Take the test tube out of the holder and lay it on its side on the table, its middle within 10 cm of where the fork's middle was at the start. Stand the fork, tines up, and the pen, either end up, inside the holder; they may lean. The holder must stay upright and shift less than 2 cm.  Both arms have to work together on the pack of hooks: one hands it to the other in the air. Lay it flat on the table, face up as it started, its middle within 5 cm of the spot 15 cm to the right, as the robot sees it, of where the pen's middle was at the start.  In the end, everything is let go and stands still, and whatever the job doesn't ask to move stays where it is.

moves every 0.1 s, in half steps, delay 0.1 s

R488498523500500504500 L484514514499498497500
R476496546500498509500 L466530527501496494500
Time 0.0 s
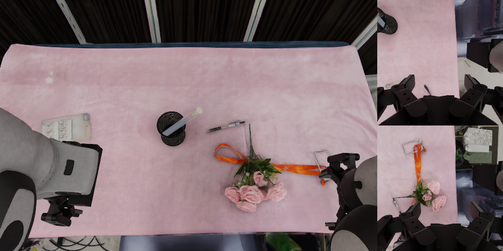C569 R566636263499600500494500400085e561550145 L443638267501600498493498400085e434550152

R455494587501498516500 L434556554502492488500
R436496624499496524500 L407584571499492484500
R423500652496494529500 L389606584498490481500
R421504669492494532500 L381618589497490480500
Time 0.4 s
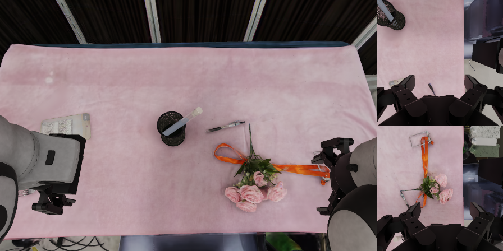C569 R559632274491600504495503400085e562547154 L433645275508600502498502400085e433547160

R422506676492492532500 L383618595495488479500
R423506679492492532500 L387612601495488479500
R425504675495494531500 L386610607495488479500
R425502671496494529500 L384610611497490480500
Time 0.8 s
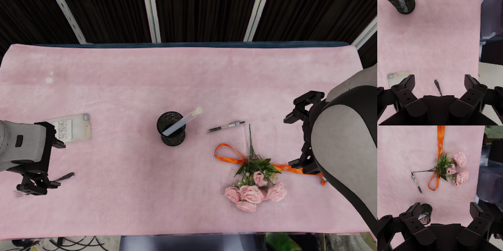C569 R547631297476597502498501400085e563543177 L416660287519598503505502400085e431544183

R435500647498494526500 L384612611497490480500
R445500623497494523500 L382614610498490481500
R464502578496494516500 L379614611498490483500
R480502544495496509500 L379616608498490481500
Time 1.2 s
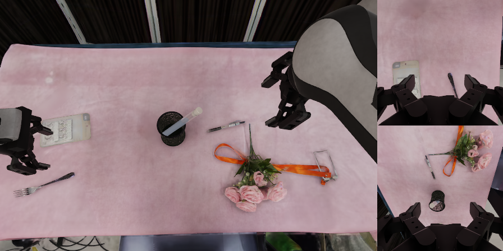C569 R539631315466594501499501400085e562544195 L400673301529596506512503401085e428547210

R490500520496496507500 L382614606497490480500
R492498507497498505500 L385612605498492478500
R492498503497498505500 L402598593499494479500
R492500503497498505500 L421584583501494480500
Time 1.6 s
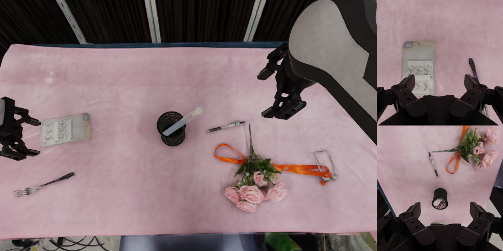C569 R538631318465594501500501400085e562545200 L382687313536593507518500402085e423559232

R495502502 L453558559501498485500
R495504504 L480532539503500490500
R499506506 L498514526504502493500
R500506504 L509502518504502493500
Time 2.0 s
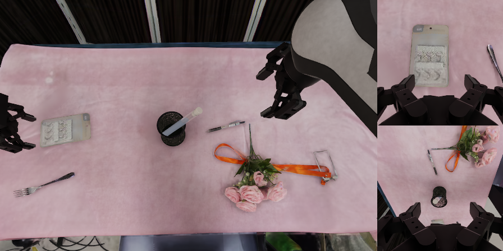C569 R538631317463593500500500400085e562545200 L375695319538592507520499402085e417568242

R499504502 L510500512504500493500
R500500500 L507502508504500493500
L504504505503500495500
L501506503
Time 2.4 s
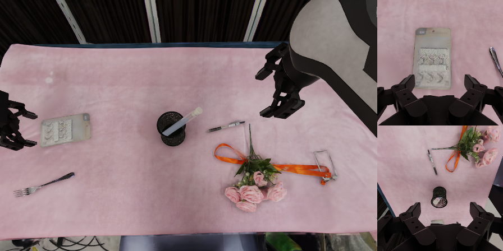C569 R538631318463593499501499400085e561545201 L377694321540591508520500402085e417568242

L499506502
L499506502
L499506502
hold
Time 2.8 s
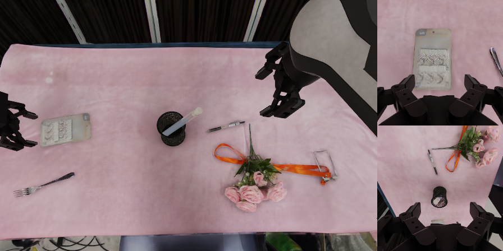C569 R538631318463593499501499400085e561545201 L377695321541591508520500402085e417568242

hold
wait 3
L506514514500502500500
L513530527
L511530526498504499500
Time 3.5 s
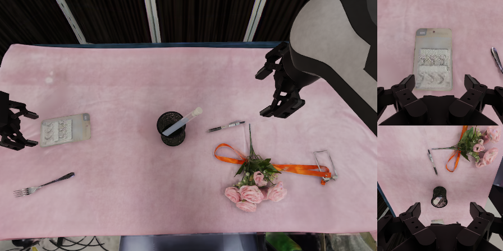C569 R538631318463593499501499400085e561545201 L377695322542591508519500402085e416570244

L512542524
L508544520
L505542516
L502534513
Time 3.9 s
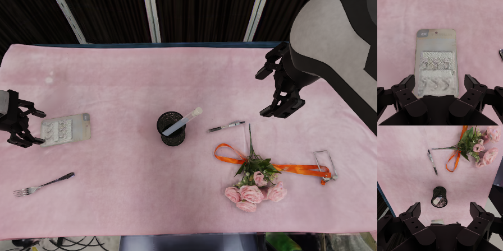C569 R538631318463593499501499400085e561545201 L380702325543590506517498402085e416574247

L499528511
L498524508
L496522507
L496522507
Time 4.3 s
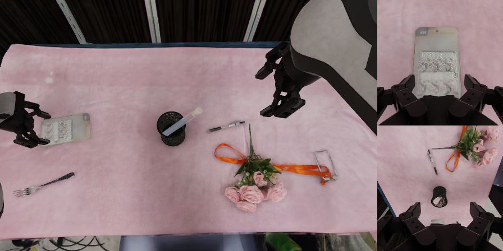C569 R537631318463593499501500400085e561545201 L381705325544590506517498402085e416576249

L496522507
L496522507
L496518507
L495512506
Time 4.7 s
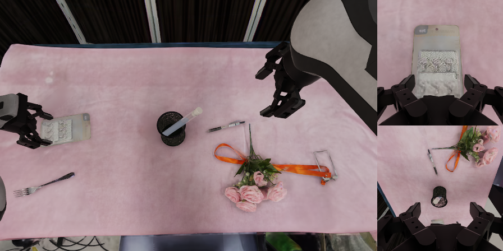C569 R537631318463593499501499400085e562545201 L382708325544590506517498402085e415577250

L495508506
L493504505
L493502505
L495502504
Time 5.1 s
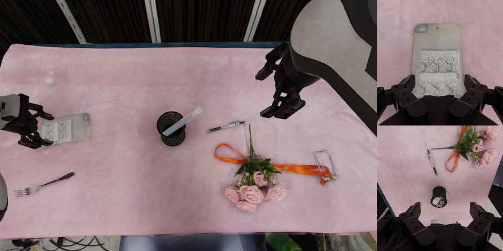C569 R538631318463593499501499400085e562545201 L381708326543590506518499402085e415578250

hold
hold
hold
hold
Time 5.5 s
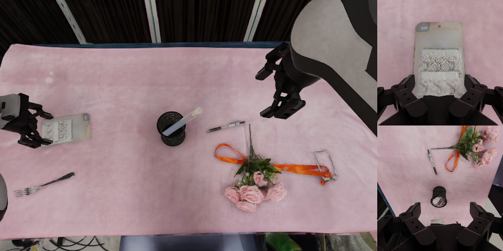C569 R538631318463593499501499400085e562545201 L381709326542591507518499402085e415578250

hold
L502506496
L502512496
L502516496
L502514496
L502508496
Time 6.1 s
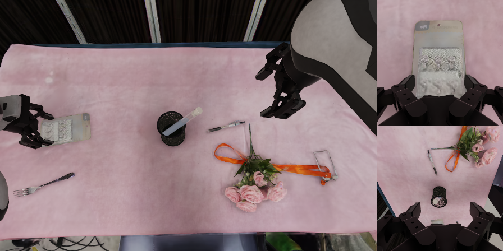C569 R538631318463593499501499400085e562545201 L381710326542591507518499402085e415578250

hold
hold
hold
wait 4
L502496501500500500483
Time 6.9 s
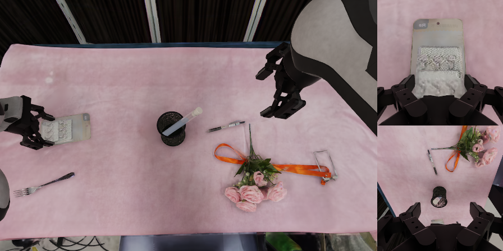C569 R538631318463593499501500400085e562545201 L381711326542591507518499402085e415579251

L500496500500500500483
L500496500500500500484
L503502495498502499490
L503504495498502499490
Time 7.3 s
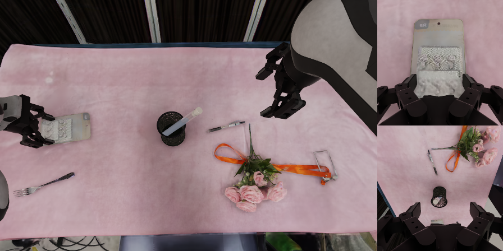C569 R538631318463593499501500400085e562545201 L381710327542591508518500402078e415579250

L503502495498500499490
L503502495
L500502496
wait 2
L501474498
L501446498
L532412499500512500490
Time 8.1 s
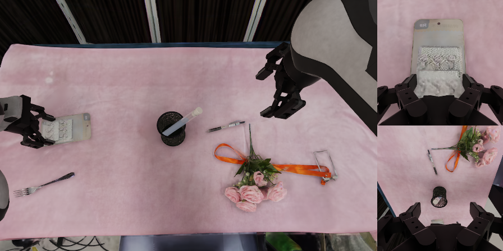C569 R538631318463593499500500400085e562545201 L381710326542590507518500402078e416577250

L562378498499524502490
L601368496498540504490
L634372493498550504490
R481504502500508500500 L654384490498554504490
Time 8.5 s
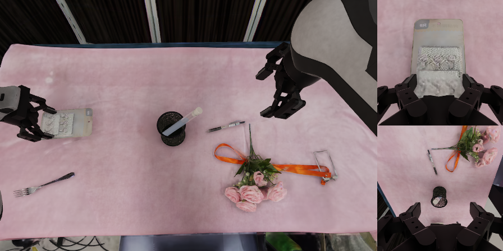C569 R538631318463593499500499400085e561545200 L391695329544590502502501400078e420571246

R465506502502518501500 L660398486497558505490
R431512503502532501500 L655406484497558505490
R404516498503544504500 L649408483497558505490
R379516494502554505500 L643410484500558504490
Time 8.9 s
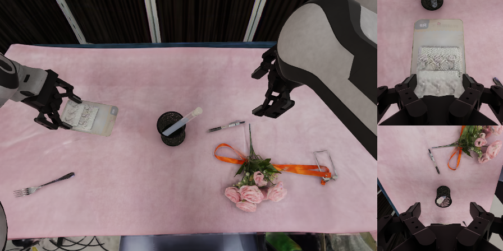C569 R531633320464593505486500401085e560545200 L417681330543590489474500403078e428564240

R368516490501560507500 L639412484500558504490
R367516487501562507500 L639412489502556505490
R370516489503564508500 L639414493501556507490
R376518492503564506500 L639416498501554507490
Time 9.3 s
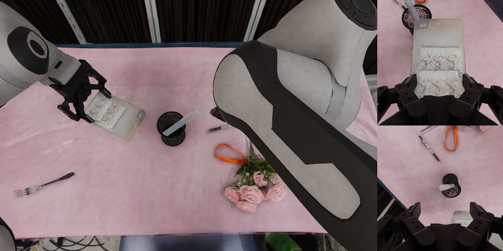C569 R510636320466592518455501410085e557545197 L440670329539589478449502414078e435560236

R381518495502564505500 L639418502501554507490
R386520497501560503500 L635422505501552507490
R390520504501558503500 L631424507501552507490
R410522509500548500500 L609434507501546507490
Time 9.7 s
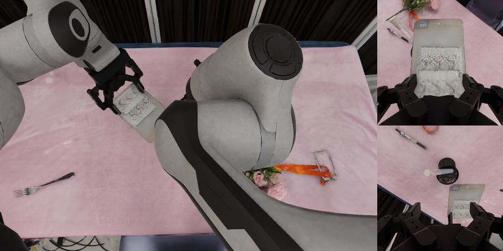C569 R492638318471591530428500430085e554545197 L464658328532590470428502430078e440559235

R425524515499538502500 L587446511501538507490
R454522519500522500500 L545470512501526507490
R478514525500512500500 L512490515501514507490
R491508527 L490502515498508508490
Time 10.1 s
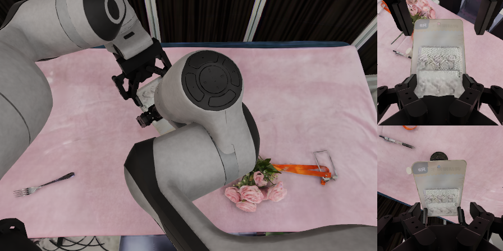C569 R483640316475591534418499443085e552545199 L477651328528590466419503441078e444559235

R496504525 L483506511498506508490
R496502525 L483504511498504508490
R497504523 L486500511501504507490
R498506521 L488498510501502507490
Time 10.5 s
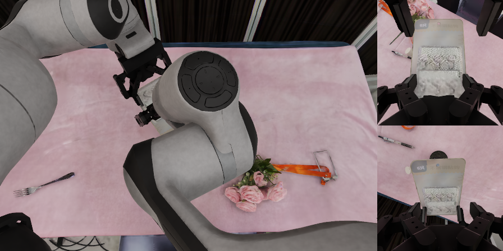C569 R483640317476591535418500443085e551546200 L476652329526590465418502442078e444560237

R498506517 L495496506
R498506508
hold
R498498495 L503502499
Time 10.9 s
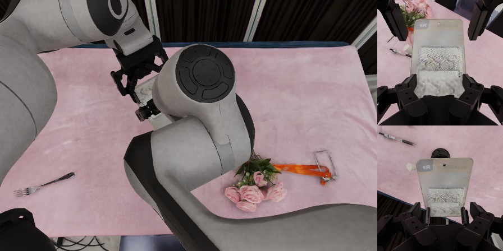C569 R483641320476591535418500443085e550546202 L474651330524591465418500443078e444561237

R499496493 L504502497
R502496492
R504496493
R505496494
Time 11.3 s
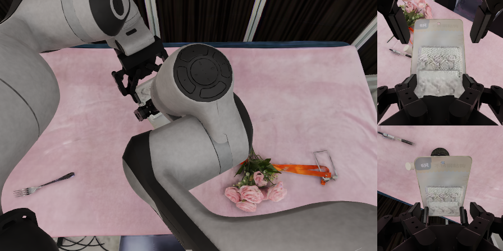C569 R482641320476591534418500443085e550547203 L475652330524591465417500444078e445561237

R505496496
R503494495
R503494495
R503494495
R503496495
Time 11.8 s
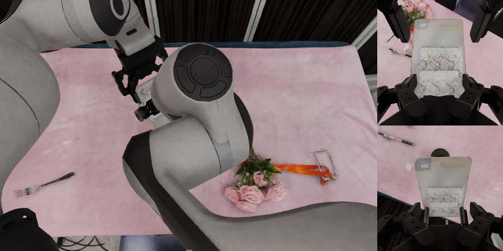C569 R482641320476591534418500443085e550546202 L475652330524591465418500443078e445561237

R502498496
R502502496
R502504496
R502504496
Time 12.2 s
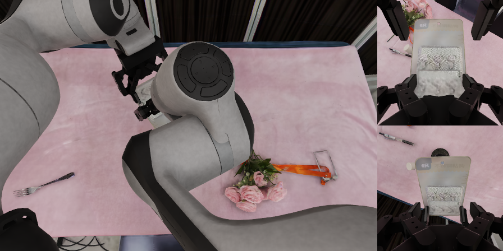C569 R483640320476591534418500443085e551546202 L475652330524591465418500443078e445561237

R502504496
R498520504
R495532509
R494538512501500503500
R491542518
R489542521
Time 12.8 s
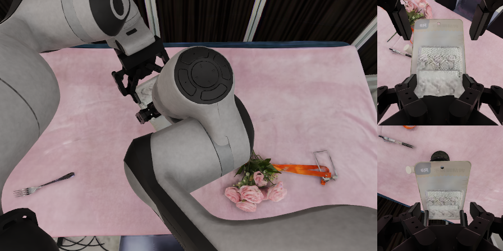C569 R483643319477591533418500443085e550547203 L475652330524591465418500443078e445561237

R489540521
R489536521
R490526520
R490524520
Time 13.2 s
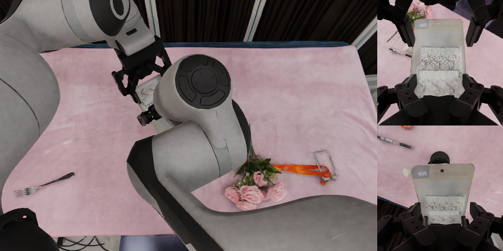C569 R483648319477591533417499444085e550547205 L475652330524591465418500443078e445561237

R491524518
R491528518
R492524516
R492520516
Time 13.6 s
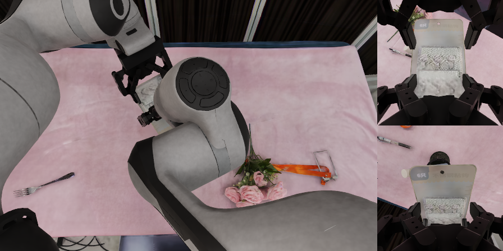C569 R483649320476591533417499444085e549548206 L475652330524591465418500443078e445561237

R492516516
R492512516
R492512516
R493512514
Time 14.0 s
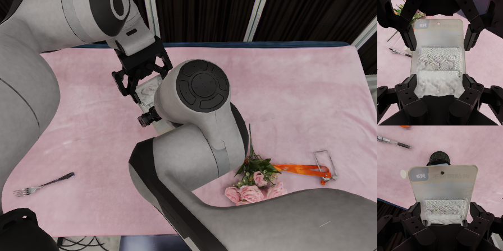C569 R482650320476591534417499444085e549548207 L475652330524591465418500443078e445561237

R494510511
R495504509
R496498507
R497494505
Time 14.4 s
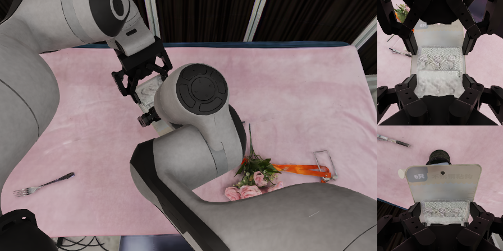C569 R482652321476591534417499444085e548549208 L475652330524591466418500443078e445561237

R497494505
R498496504
hold
hold
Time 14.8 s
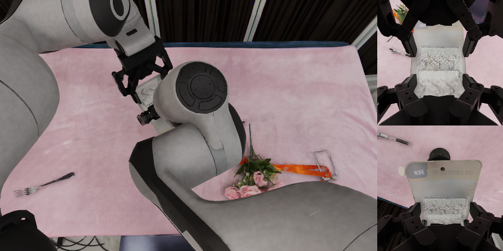C569 R481651322475590535417499444085e548549208 L475652329524591466418500443078e445560237

hold
hold
hold
hold
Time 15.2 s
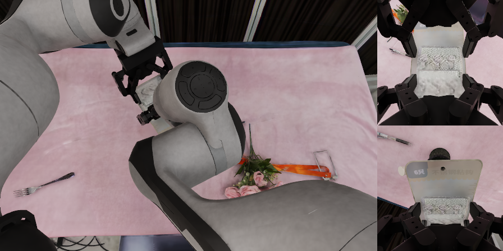C569 R481652322475591534418499443085e548549209 L475652329524591466418500443078e445560237

hold
R501498498500500500481
R501498498500502500481
R501498498500502500481
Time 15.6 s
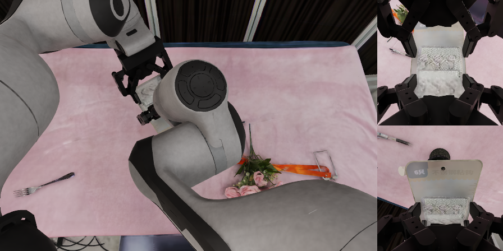C569 R481651322476591534418499443075e548549209 L475652330524591466418500443078e445560237

R501500498500502500491
R501500498500502500491
R501498498500502500491
L500500500498500499514
L500500500498500499507
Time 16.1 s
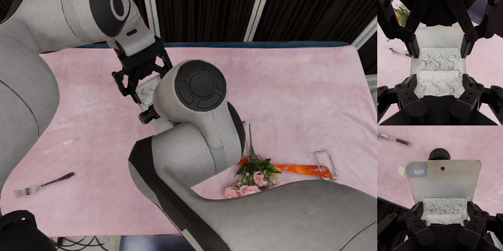C569 R481651322476591534418499443075e548549209 L475652330524591466418500443078e445560237

L500500500498500499507
hold
L497476505
L494452512
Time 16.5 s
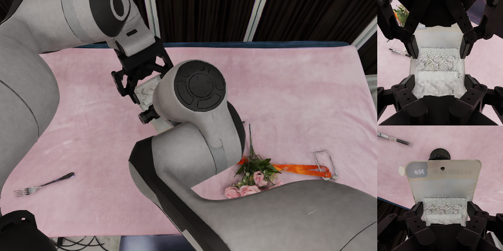C569 R482651322476591534417499444075e548549209 L475652329524591465418499443085e445560237

L491430518
L488414523
R527500500 L492434520
R552500504 L494460515
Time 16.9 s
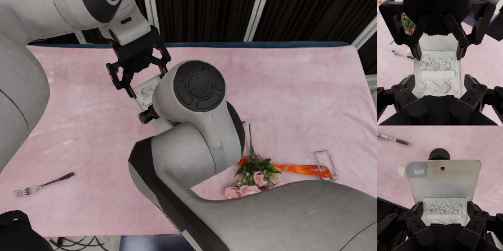C569 R482651322476591534417499444075e549549209 L474642330524590465418500443085e444560237

R596502509 L502486510500492500500
R632502510499500502490 L509502505500484500500
R660500509 L516506499500468500500
R672498503502502501490 L524508497501456498500
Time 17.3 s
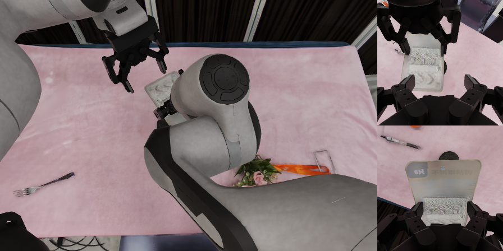C569 R496653326477591534416499445075e551548208 L473640331525591466421498439085e444559236

R671498501 L534510491502444496500
R665500495502502501490 L538508484503438495500
R657514496 L539508477505434496500
R652528498499500502490 L540510476505434496500
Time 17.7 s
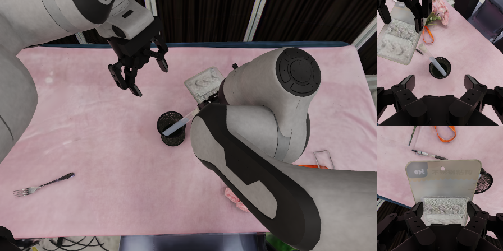C569 R523653329478591535415500447075e556547206 L477642331533591474441498419085e443556231

R645554499 L542522472504434497500
R637574501499500502490 L542534472504432497500
R623598505502502501490 L542554472504432497500
R615616512 L542568472503432495500
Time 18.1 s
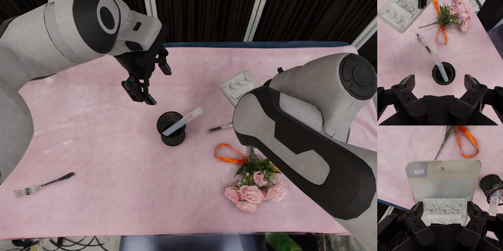C569 R545661329478591534415499448075e560548208 L482646328538592487470498405085e444552224

R612628518 L539574473503434495500
R613634520 L536574474503438495500
R604634525503502499490 L529558479504448497500
R594632531 L524542483504456497500
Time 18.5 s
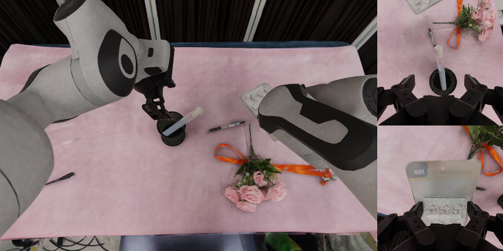C569 R562679328479592534414499449075e563553219 L487659325540591499500499400085e445550220

R562626532 L517518489504470497500
R536622530 L512502495505482496500
R513608527 L507492499505488496500
R501594523 L505488503505492496500
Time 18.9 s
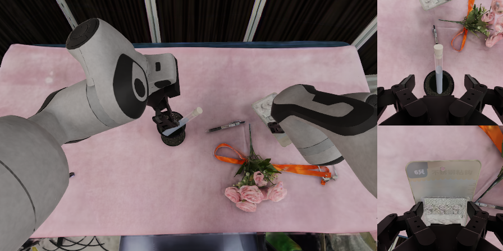C569 R571696330479592533414499449075e569560230 L489662323540592502510499400085e445549218

R498578521506502501490 L507490504505492496500
R500564518506502501490 L507492504505494496500
R502552517506502501490 L505494503502496496500
R506546514 L504498500
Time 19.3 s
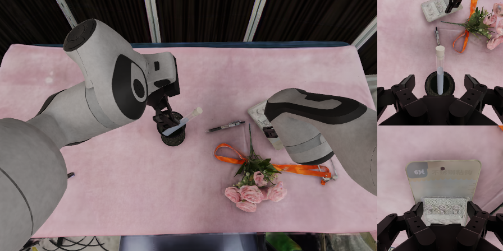C569 R570706331479592534414499449075e572567237 L489661324541591505512500401085e445549218

R506532514
R507520513
R505512512
R503506511
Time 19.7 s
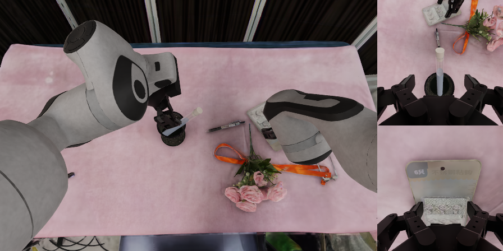C569 R570709331479592534414499449075e573569239 L490661324541591505513500401085e445549217

R503504508
R503506508
R503508506
R504508505
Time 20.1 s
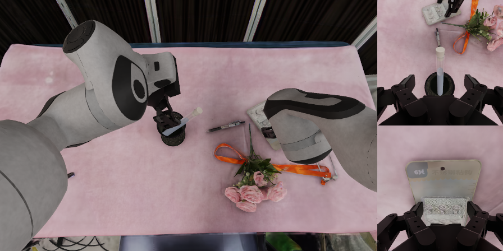C569 R570709332479591536414500450075e574570240 L490661324541591505513500401085e445549217

R503506504
R501504503
hold
hold
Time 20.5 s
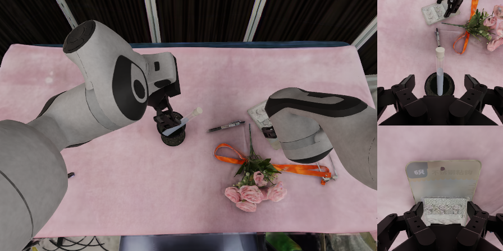C569 R571710333479591536413500450075e575571240 L490661324541591505513500401085e445549217

hold
hold
R499500497500500500514 L510522503500502500471
R499500497500500500510 L522544505500502500471
R499500497500500500510 L530566507500502500473
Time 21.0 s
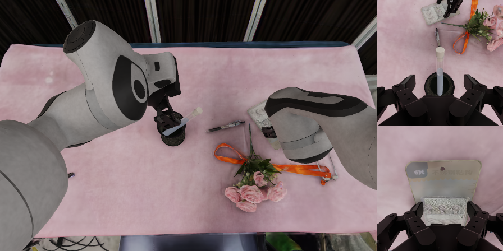C569 R571710333479591536414500450081e575571240 L490662323542591505513499401068e446549218

L537582510502502501488
R501478498 L536584512
R501458498 L532578512
R505428491 L526564511
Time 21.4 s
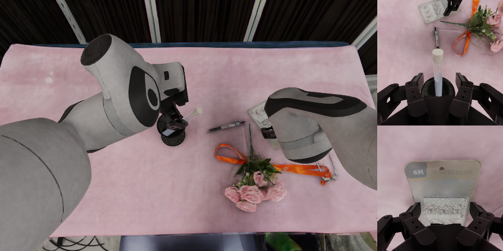C569 R571709333479591537414501450085e574569239 L495673323541591504512499401056e449552223

R508400484 L521550511
R510386472 L516532513
R509384457 L513518514
R505414451493500501500 L511510514
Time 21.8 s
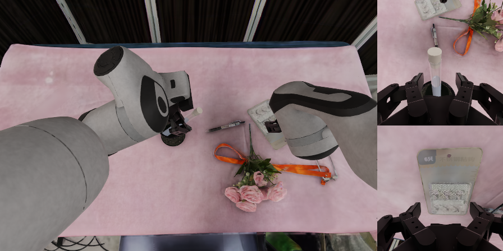C569 R572698335479590539413502450085e572565235 L496677322541591504512499401056e450554226

R501446451491500500500 L511506514
R498474456491500500500 L511506514
R497490462491500500500 L511506514
R496496469491500500500 L509506514
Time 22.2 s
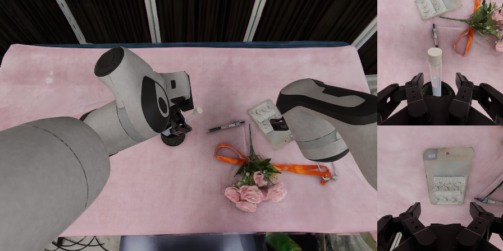C569 R573692333479590539413501450085e570560230 L497677323541591505512500401056e450554226

R497494471493500501500 L505508512
R499490477 L502506510
R498486483 L499504506
R498486490 L496500503
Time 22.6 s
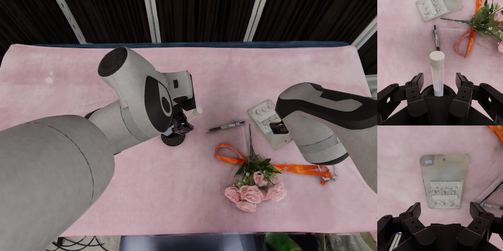C569 R573693330479591536414500450085e570559229 L498678324541591505512500401056e451555227

R499490497 L497498501
R500498500 L496496498
R499504502 L499496497
R501508503 L500498496
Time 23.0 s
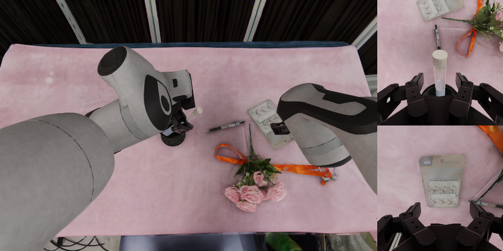C569 R572691329479591536413500450085e569558227 L497679325541591505512500401056e450555228

R500508504 L500498496
R502506505 L500498496
R502506505 L499498497
R502506505 L499498497
R502506505 L499498497
R502506505 L499498497
R502506505 L499498497
R501504507 L499498497
R501502507 L499498497
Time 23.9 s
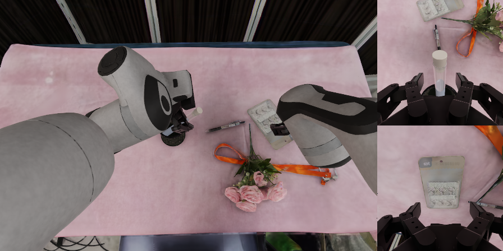C569 R572691328479591535413499450085e569558227 L498679325541591505512500401056e450555228

R503500508 L499498497
R503498508 L499498497
R501498507 L499498497
R500500504 L499498497
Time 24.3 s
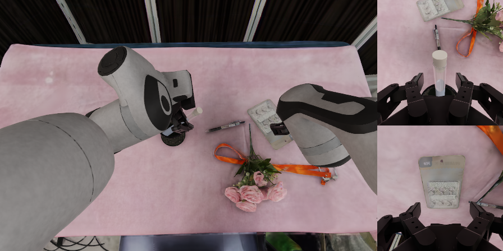C569 R572691329479591536413499450085e569558227 L498679325541591505512500401056e450555228

L499498497
L499498497
L499498497
L499498497
L499498497
L499498497500502500460
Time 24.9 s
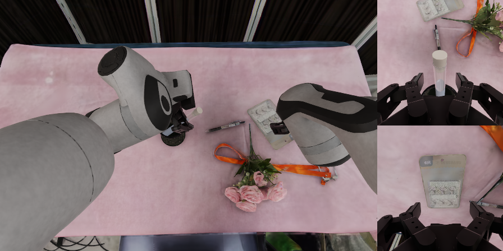C569 R573692329479591536413500450085e569558228 L498678325541591505512500401056e450555228

L499498497500502500460
L497498496500502500460
L497500496500502500461
L497500496500502500475
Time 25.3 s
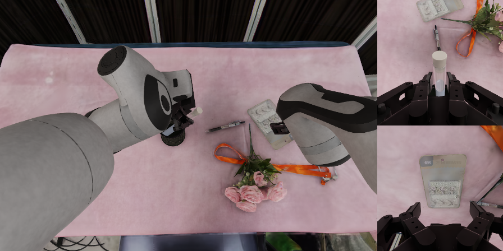C569 R573691329479591536413500450085e569558228 L498678325542591505511500401019e450555227

L497502496500500500481
L496500498500500500481
L498500499500500500481
L507482499
L515462501
L524440501
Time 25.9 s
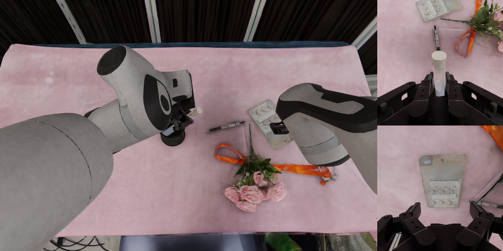C569 R572691329479591536413500450085e569558228 L498677324542591505510500401019e450554226

L529424504498498504490
L529396506498498512490
L528374508498498521490
L507362508496496529490
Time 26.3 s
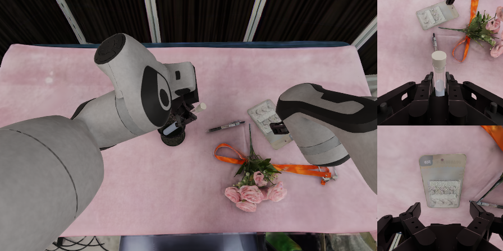C569 R572691329479591536413500450085e569558228 L501662323539592503509499400019e448551220

L486360506495492536490
L429412497495488540490
L383466491494484542490
R490498497497492496460 L351512483492482541490
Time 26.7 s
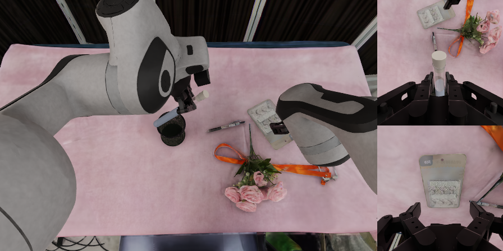C569 R572691329479591536413500450085e569558228 L495647321525597501511499401019e446548213

R479494498496484491460 L336540478490482542490
R459490497492472485460 L335550471490482540490
R439486496490462479471 L338550470493482539490
R423480492486456475487 L343552468496482538490
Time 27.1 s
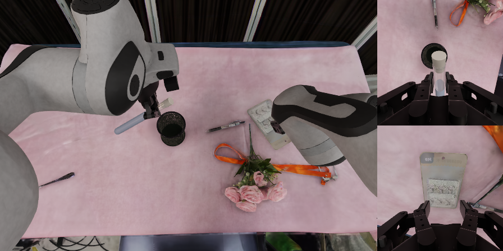C569 R569692330481593532420505440044e567558228 L470654317507600496519495402019e443547211

R416474492485450472495 L345554469497484537490
R416468492485450472500 L348560471498484535490
R419464492486448470500 L351566475499486533490
R424468490484448469500 L353572480500486534490
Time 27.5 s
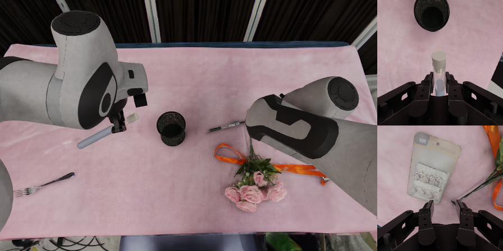C569 R555690330487597523441511420040e560558228 L447663311492599490526493404019e440546211

R429474490484450469500 L355576484501488532490
R430482491485450468500 L357582489501488532490
R434488493486450466500 L357588493501488532490
R435500495484450465500 L355592497500488534490
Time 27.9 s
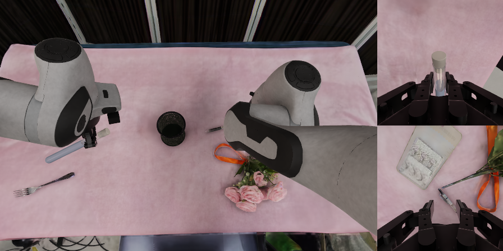C569 R541688329495599514469512406040e554558227 L425673304480597487532494405019e438547213

R436510498485450463500 L354594499499488533490
R437520504485450463500 L356592500499490533490
R437528508488450462500 L358590501499490533490
R443530511487452464500 L373586506500492530490
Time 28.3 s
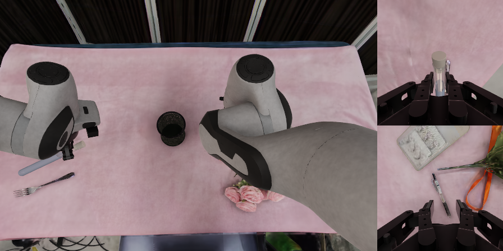C569 R529690327507599508498508400040e548560228 L404685299468593481538494408019e436550221

R446528513489452465500 L389582510501494528490
R460520516492460469500 L421580518502496522490
R473512517494468472500 L448580527504498518490
R493502517496480478500 L468574535506500514490
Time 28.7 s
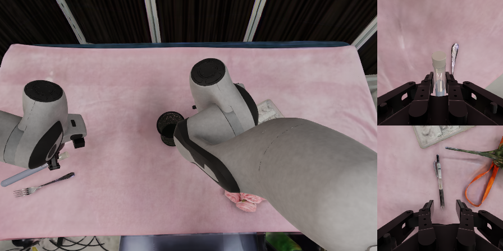C569 R518695326517598506521502402040e542565232 L391696294463590478542495409019e435555229

R510496516498490483500 L479570541507502513490
R521490516500496487500 L482560543507502513490
R527488514501498489500 L482552543505502512490
R526488511501500489500 L482536543505502512490
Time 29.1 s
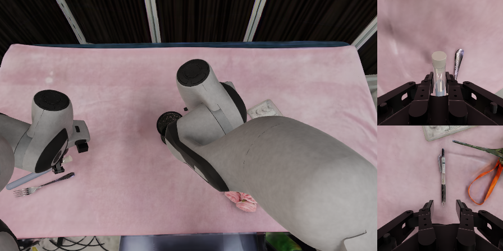C569 R516696327520598506526500403040e539566233 L391704294462590477542495410019e436559235

R522488509501500489500 L483524541506504510490
R516490508502500492500 L485516542508504511490
R507492504501500494500 L486512540509504509490
L487510538507502508490
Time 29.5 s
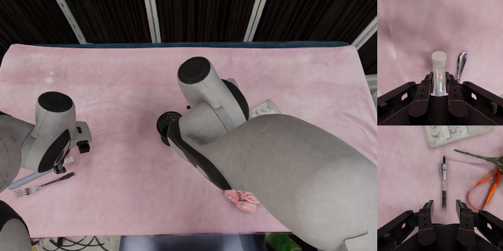C569 R519694329523597506527500404040e539566233 L390706295461589477542496409019e436560238

L488510536506502510490
L488512532504502509490
L491512522503502506490
L496510512
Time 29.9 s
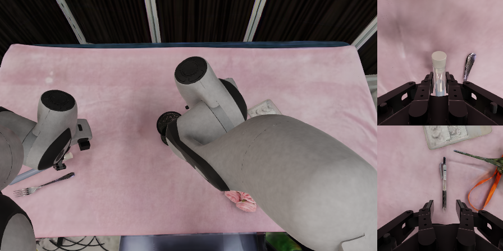C569 R519694328524597506527499404040e539566233 L389707299458588480541499409019e436562239

L500504504
hold
L504494497
L504494497
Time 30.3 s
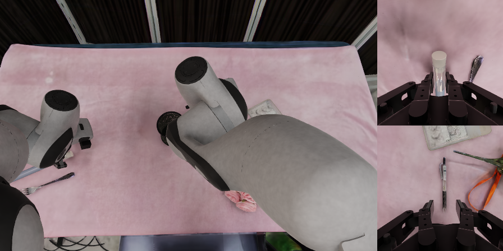C569 R519694328524597506526500403040e539566233 L388708300457588481541500409019e437563241

L505494496
L505494496
L503494495
L501494494
L501494494
L501494494
L501496494
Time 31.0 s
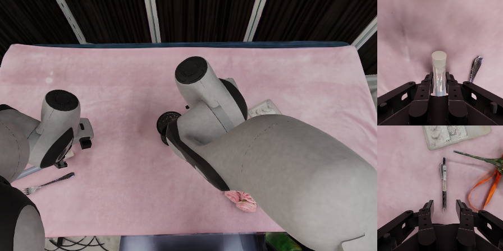C569 R519694328524597506526500403040e539566233 L388708300457588481541500409019e437563241

L503496495
L503496495
L503496495
L503496495
L502498496
hold
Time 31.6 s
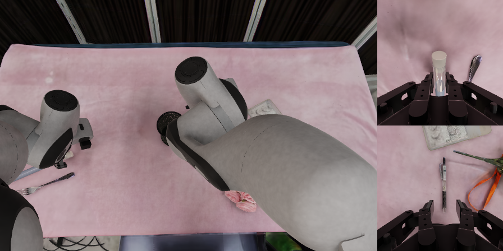C569 R519694328524597506526499403040e539566233 L389707300457588481541500409019e437563240

hold
hold
hold
L499502502500500500521
L499502502500500500521
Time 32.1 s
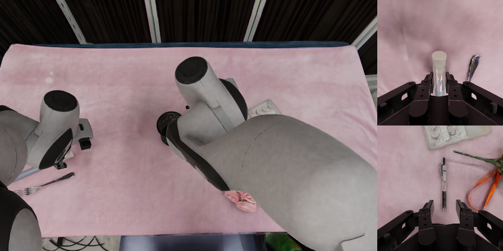C569 R519694328524597506526499403040e539566233 L389707299457588481541500409019e437562240

L499502502500500500521
L499502502500500500513
R501520503 L499478502
R503540506 L499454502
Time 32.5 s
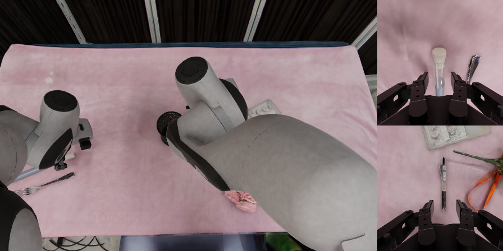C569 R519694328524597506526499403040e539567233 L389707300457588481541500409040e437561239

R504556509502502501500 L494438490505500487500
R505566512 L489428474509500473500
R503564511 L481442454516500456500
R502556513 L475460440522498444500
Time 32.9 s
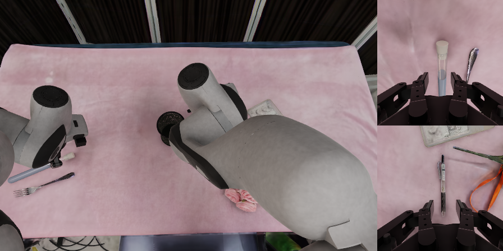C569 R520702328524597505525499403040e538570236 L387699299464592484541500409040e433557233

R501544512 L472476436528500438500
R500534513 L475486435530500437500
R499518515 L479488442530500439500
R498508517 L480488447530500441500
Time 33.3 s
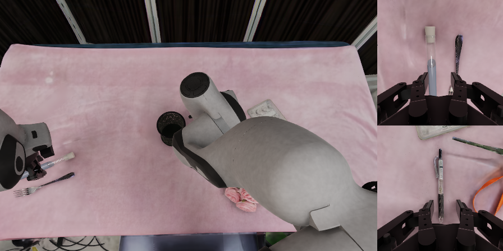C569 R521709327524597505525499403040e537573238 L382697289496600496542498409040e425552222

R498502517 L481488454531500444500
R498498517 L482486457529500443500
R498498517 L484486460527502444500
R499500515 L483484468529502445500
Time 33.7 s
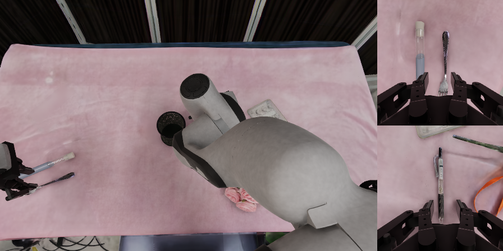C569 R520709327524597506525499403040e537573239 L379696280524597509542498409040e418550216

R500502513 L483482485526500455500
R503504508 L483486498522500462500
R502504505 L489494512516500474500
L493500521511500483500
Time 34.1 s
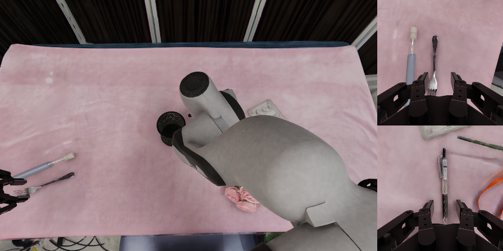C569 R521709329524597506525500403040e537574239 L377693274542589518541499409040e414550212

L495508527507500490500
L497510528506500492500
R499496497 L495512527505500494500
R499498497 L495512527507500495500
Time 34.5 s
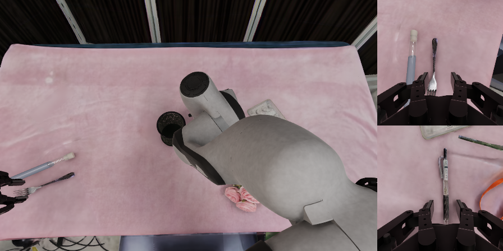C569 R521709329524597506525500403040e537574239 L377693274544588519541499409040e413551213

R499498497 L493512521505500496500
R499498497 L495510513
R499498497 L495506506
hold
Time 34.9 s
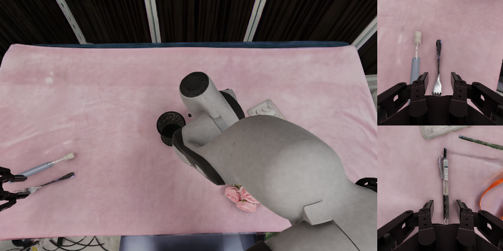C569 R520709329524597506525500403040e537574239 L377695277546587520541499409040e411552215

L499494497
L502492496
L504492497
L504492497
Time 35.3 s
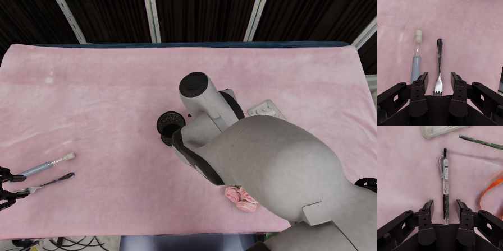C569 R520709329524597507525500403040e536574239 L376695278546587520541500409040e411553215

L504492497
L504492497
L504492497
L504494497
L505494496
L505498496
L505500494
L505502494
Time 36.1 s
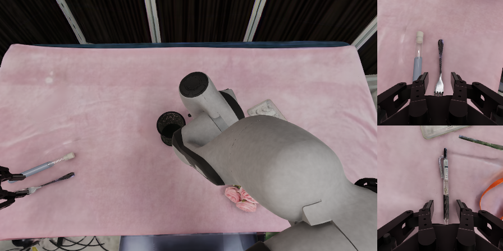C569 R520709329524597507525500403040e536574239 L376694278546586521541500409040e411552215

L505502496
hold
hold
hold
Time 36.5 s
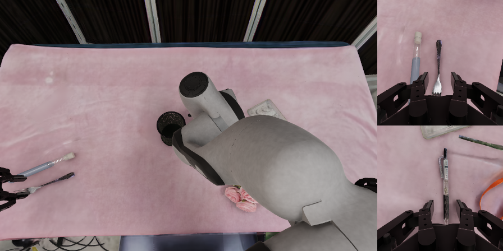C569 R520709329524597507525500403040e536574239 L377694277546586520541500409040e411552214

hold
R500498496500500500460
R500498496500500500460
R499498497500500500461
R500498500500500500476
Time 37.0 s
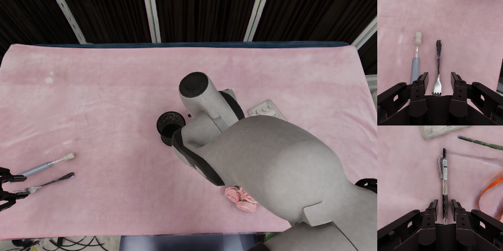C569 R520709329524597506525500403009e536574239 L377694277546586521541500409040e411552214

R502502501500500500491
R502502501500500500492
R502478501500500500492 L500520504
R502454501 L503538508
R497410501498500504492 L507554513500502500500
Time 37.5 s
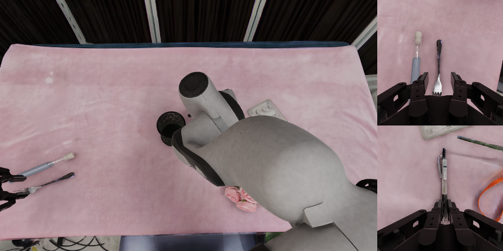C569 R520708329524597507525501403008e537572238 L377694277545587521542500409040e411552215

R494374495496500507492 L508570515
R483346489493500519492 L507574513500506500500
R469334482490500533492 L503574511500506500500
R461334475487500543492 L500566509
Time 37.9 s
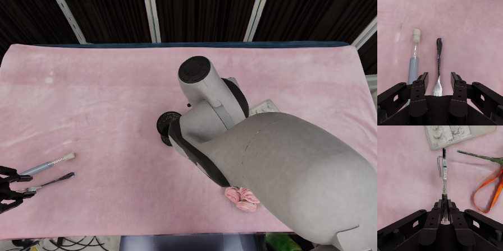C569 R518689331519598506523502403008e541565232 L379701278545587520541500409040e409554218

R461338475485500546492 L495558509
R452350475485498551492 L492542512
R440360476485498555492 L489532512
R424392477484498561492 L487522516
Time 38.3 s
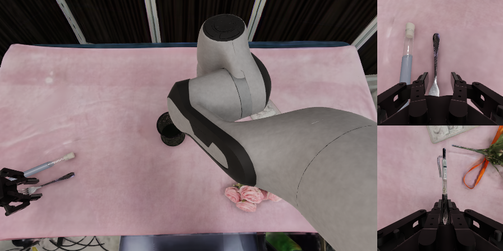C569 R512666328496600501521502402008e548556223 L380706277545587519540500409040e407556221

R414420480485498564492 L489520517
R405454484484498566492 L489520517
R399480486484498566492 L490520515
R396492487486496567492 L492520512
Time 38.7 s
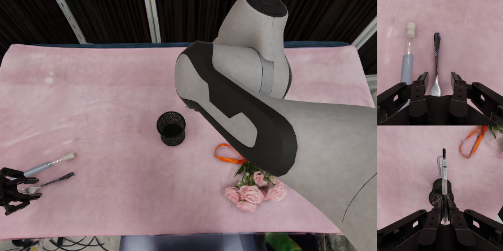C569 R501656324466594494518501402008e552554220 L379706278545587520540500408040e407557222

R393500489486498567492 L494516508
R397504490487498565492 L497510505
R403504492487498563492
R419500496490498554492 L502496501
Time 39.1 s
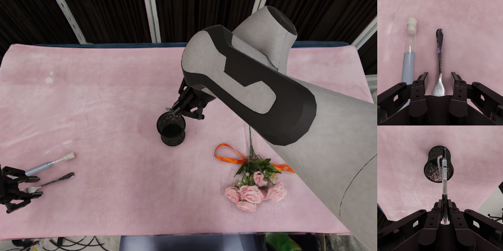C569 R487656321439579489516499401008e553555223 L378709279545587520539500408040e405559224

R432496501494498546492 L503492499
R452490506499496533492 L504492497
R466486509501496523492 L504492497
R477482510502496517492 L504492497
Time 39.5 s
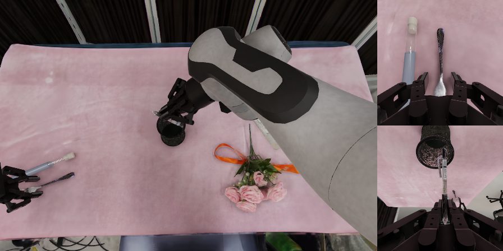C569 R481658319429570487516497401008e554557226 L378709279545587520539500408040e405559224

R478480511502496514492 L504492497
R480480512502496514492 L504492497
R482480513502496514492 L504492497
R485484515502498513492 L504492497
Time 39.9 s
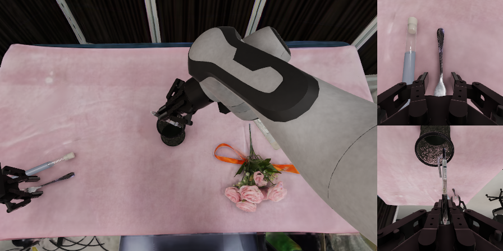C569 R479657319428568486517498401008e554558227 L378709279545587520539500408040e405559224

R490492515502498510492 L504494497
R493500510 L504494497
R495504506 L505496496
R496504503 L503498495
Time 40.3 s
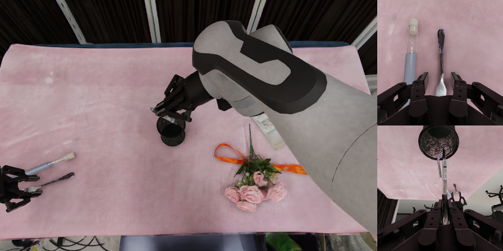C569 R479655321425564486518500402008e555558228 L378708280545587520539501408040e405559224

L503500495
L503500495
R500498496
R502498496
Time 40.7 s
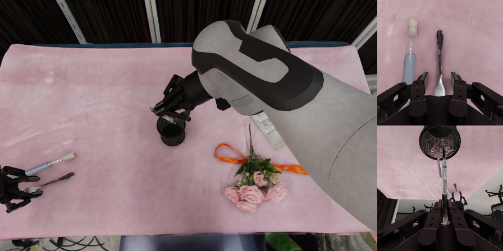C569 R478656321425564486518500402008e555559229 L379708279546587520539500408040e405559223

R502498496
R502498496
R502498496
R502498496
R502498496
R502498496
R502498496
R502498496
R502498496
R502498496
R502500496
R502500496
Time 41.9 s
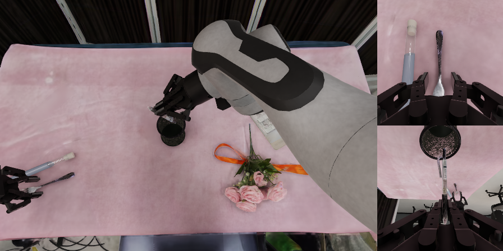C569 R478655321425564486518500402008e555559229 L379708279546587520539500408040e405558223

R502502496 L497500501498500499460
R502502496 L497500501500500500460
R502502496 L499500502500500500462
L499500502500500500477
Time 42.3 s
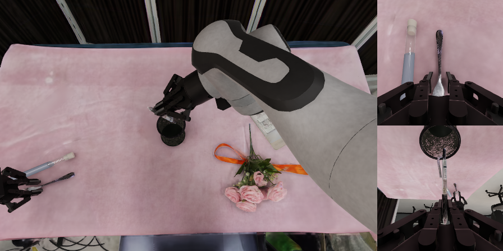C569 R478655321425564486518500402008e555559228 L378708279546587520539500408012e405558223

L499502502498500499488
L499502502498500499488
L499502502498500499488
R499522502
R498544504
R498576508
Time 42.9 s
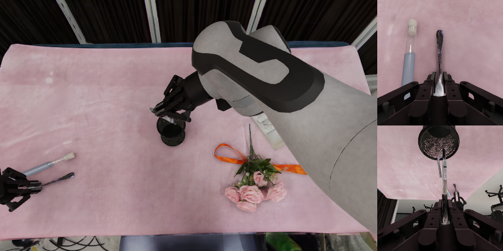C569 R478656320425565486518499402008e555559229 L378708279546587520540500408012e405558223

R495602513
R495614518
R494616520
R493602521
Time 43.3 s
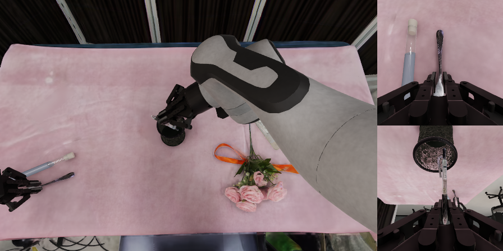C569 R479669319426565485518498402008e554562232 L378708279546587520540500408012e405558223

R493586521
R492568525 L499478497
R489556526 L499454497
R489546526 L516414504495494502490
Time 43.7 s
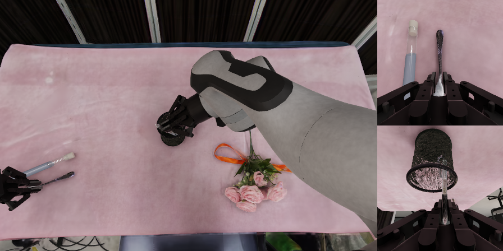C569 R480680318426565485518497402008e554566237 L378707279546586519540499408012e407557222

R489542526 L533380510490488506490
R487532525 L572372522480476512490
R486524527 L609378525473466517490
R486518527 L637394524468458519490
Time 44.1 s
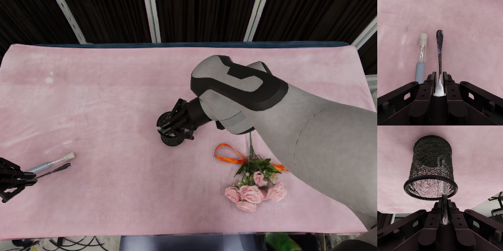C569 R481683318426565485518497402008e554568239 L386690286541590514552490415012e417551215

R486514527 L645410521464456522490
R486514527 L638420520463454524490
R486514527 L628424522465454525490
R488514523504500502514 L622424525466452523490
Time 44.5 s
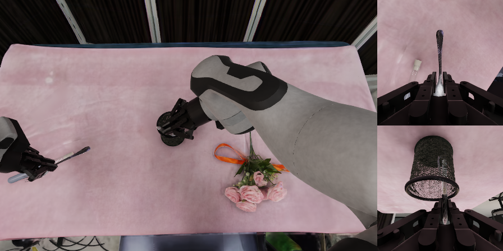C569 R480684320426565486518499402008e554569240 L408677292530595502572479433012e429545206

R491512518502500501514 L620424524467452521490
R493508510502500501514 L619422526465454520490
R496502503500500500505 L618420534463454519490
R509476500 L617420540463454519490
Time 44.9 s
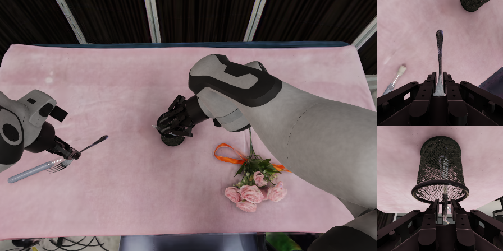C569 R479686322425565486518499402022e553571241 L425668296522597491586476455012e434544203

R521450499 L617420545463454519490
R551418497500500496500 L616428549461454518490
R579392491501500489500 L618436555459456517490
R620392477499500475540 L623454562459456517490
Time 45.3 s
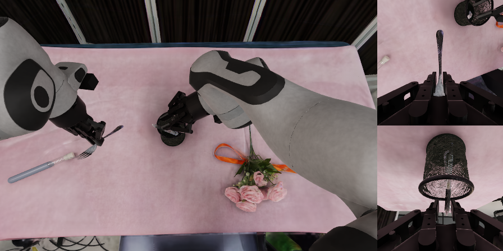C569 R481680325425565488517502402022e554569239 L445653300517596477596479483012e437545206

R652404459500500462540 L630470570458456516490
R670420442500500453540 L638490574458456516490
R675432428502500449540 L643502576459456515490
R675440424500500448537 L643512576460458516490
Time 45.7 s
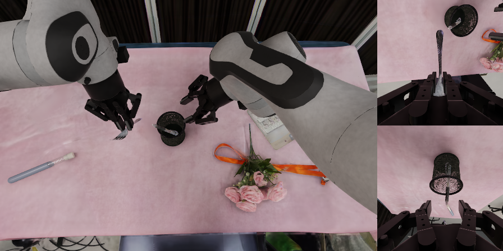C569 R501668326437577491518503402061e557560229 L465647307516591462599488511012e439550220

R672444425500502448524 L643516576461460514490
R671444427500502448511 L622514568468468510490
R670444428502504449500 L604510561473474504490
R667446429502504449500 L566504543483484498490
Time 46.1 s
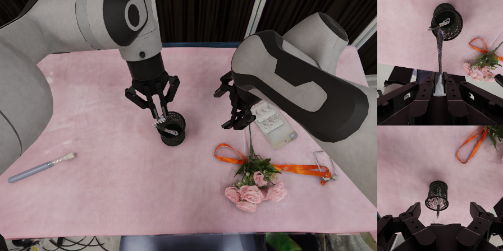C569 R524660322458590494519503402085e559552218 L484650315515585450595501531012e442560236

R663446429503504452500 L536498530491490495490
R641454433502504458500 L519492516495494493490
R619462436501506464500 L512486508497496492490
R581476443497506476500 L512486504497498492490
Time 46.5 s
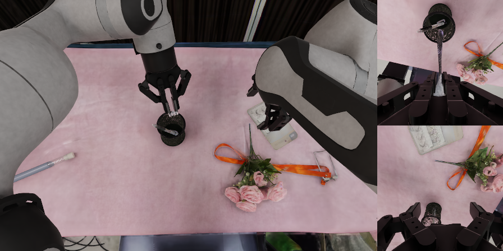C569 R544653319477597498520503402085e561548209 L487651318516584448594504534012e443565243

R551488450495506484500 L512488504498498490490
R533496454495504488500 L512492504498498490490
R526500459494504490500 L508498502499500493490
R526500459494504490500 L504500500
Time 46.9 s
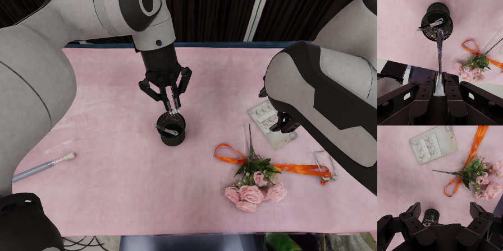C569 R547652317480598499520503402085e561547205 L488649319518583448594501535012e443565243

R525498461494506490500 L504502500
R522496466497504494500 L504502500
R516492474
R510492485
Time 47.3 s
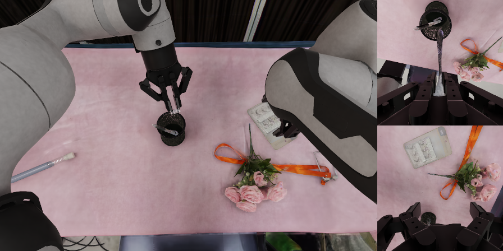C569 R549652313483599497518500402085e561546204 L489650319519583447594500535012e443566243

R505496494
hold
R497504505
R499506506
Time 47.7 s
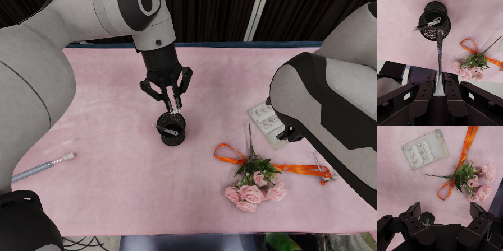C569 R550651311483599497518500402085e562545201 L489650319519583447594500534012e443566243

R498506508
R498506508
R498506508
R498506508
R498504508
R498504508
R498502508
R498500508
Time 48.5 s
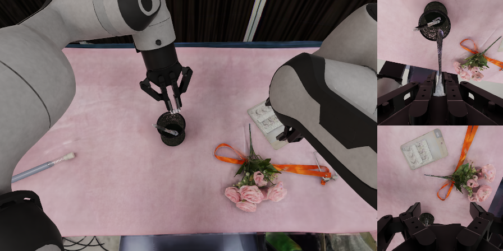C569 R550652311483599496518499402085e562545202 L489650319519583447594500534012e443566243

R498498508
R498496508
R497498505
hold
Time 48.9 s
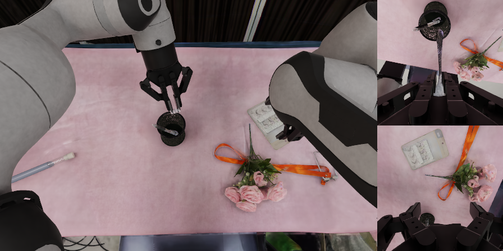C569 R550651312483599497518500402085e562546202 L489650319519583447594500534012e443566243

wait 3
L497524501
L497548505
L495584509
L495618513
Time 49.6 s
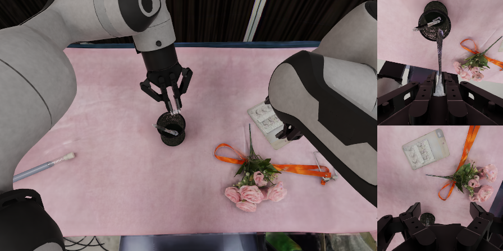C569 R550652312483599497518500402085e562546202 L489652319520582446594500534012e443568245

L493630514
L492628512
L491610509
L492590507504502505490
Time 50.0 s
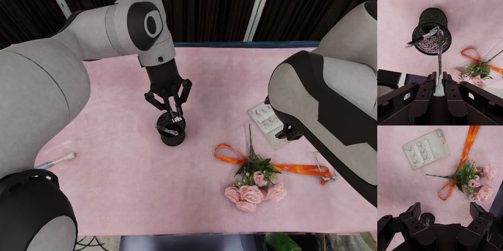C569 R550652312483599497518500402085e562546202 L489670321522581445593499536012e442573250

L491572504506502505490
L491560504507504508490
L490550502507504508490
L489546499507504508490
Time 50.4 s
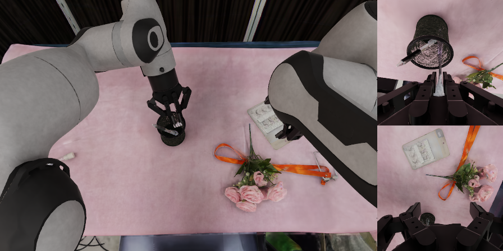C569 R550652312483599497518500402085e562546202 L489679321523580445593498536012e443577253

L489536499507504508490
L488526498507504508490
L487520500508504506490
L488516501508504506490
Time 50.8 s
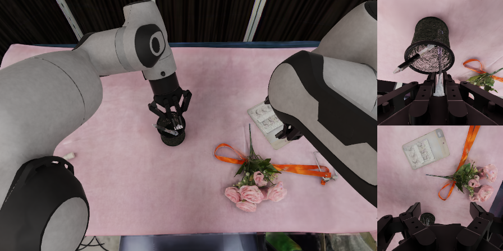C569 R550652312483599497518500402085e562546202 L489681321523580445593498537012e443577253

L488514501508504506490
L488512501507504508490
L490510497505504507490
L493504496504504505490
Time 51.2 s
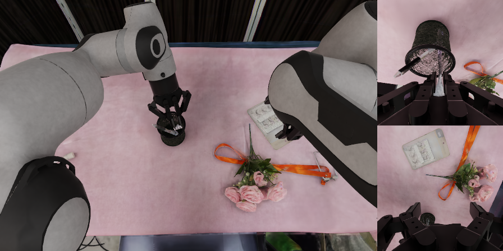C569 R550652312483599497518500402085e562546202 L488683321521582446593499536012e443577253

L496498495
L495496497
L495496497
L496496498
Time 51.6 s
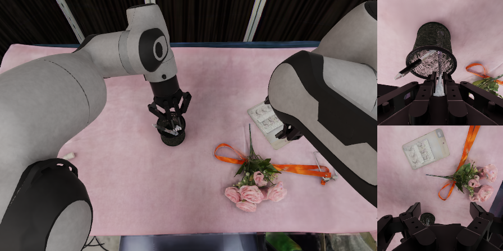C569 R550652312483599497518500402085e562546202 L488684321519583447594500534012e444577253

L498496499
hold
hold
L502500501498500499514
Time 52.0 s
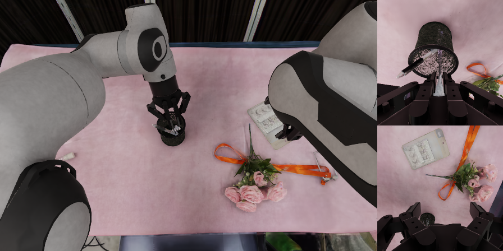C569 R550652312483599497518500402085e562546202 L488683321519583448594500534012e444576252

L502500501498500499510
L502500501498500499510
hold
L500482504
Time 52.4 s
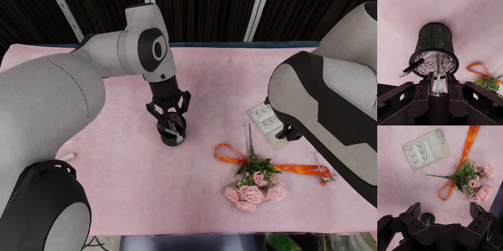C569 R550652312483599497518500402085e562546202 L488683321519583448594500534022e444576252

L499462511
L494426515
L490396520
L485376508500498500540
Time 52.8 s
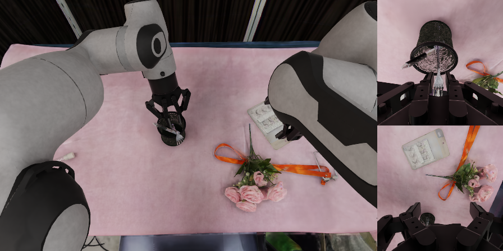C569 R550652312483599497518500402085e562546202 L487677322519583447594500533022e444574250

L482370491500496500540
L484388478498496499540
L488408471496494498540
L495446475496494498538
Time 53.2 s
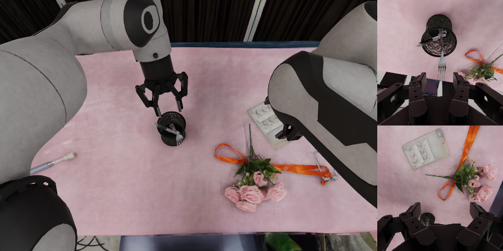C569 R550652312483599497518500402085e562546202 L484659321517584449595500532059e443569246

L499476479495494497526
L504494484493492496514
L506502488493492496500
L507500490493492496500
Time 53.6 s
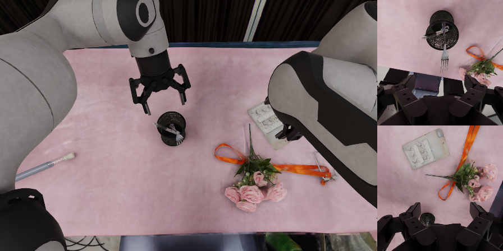C569 R550652312483599497518500402085e562546202 L483657320516584449595501532085e443566243

L508498493493492496500
L507496495495492497500
L506496497496494498500
L504498500
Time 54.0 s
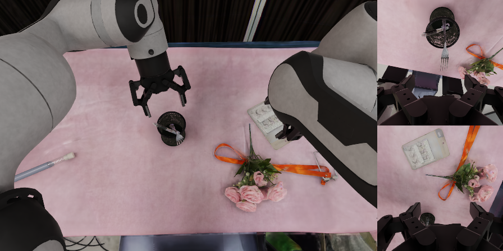C569 R550652312483599497518500402085e562546202 L484656319519583447594501534085e442566243

L504500500
hold
hold
hold
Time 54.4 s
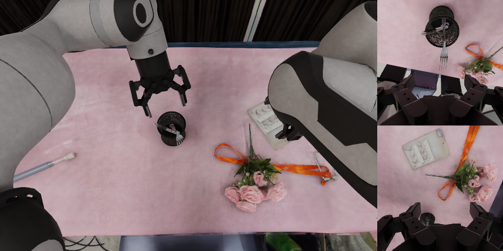C569 R550652312483599497518500402085e562546202 L484656319519583447594500535085e442566243

hold
hold
hold
hold
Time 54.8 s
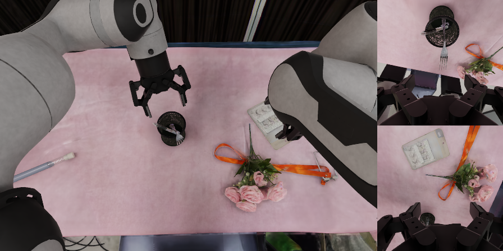C569 R550652312483599497518500402085e562546202 L484656319519583447594501535085e442566243

hold
hold
hold
hold
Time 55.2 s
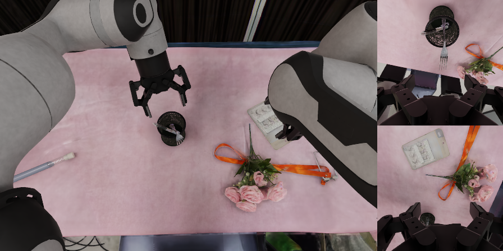C569 R550652312483599497518500402085e562546202 L484656319519583447594500535085e442566243

hold
hold
hold
hold
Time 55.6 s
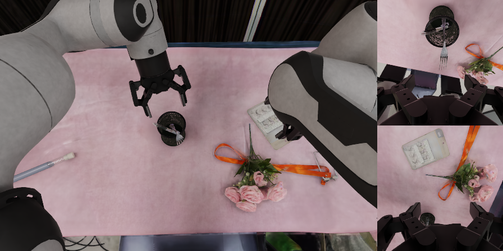C569 R550652312483599497518500402085e562546202 L484656319519583447594500535085e442566243

done
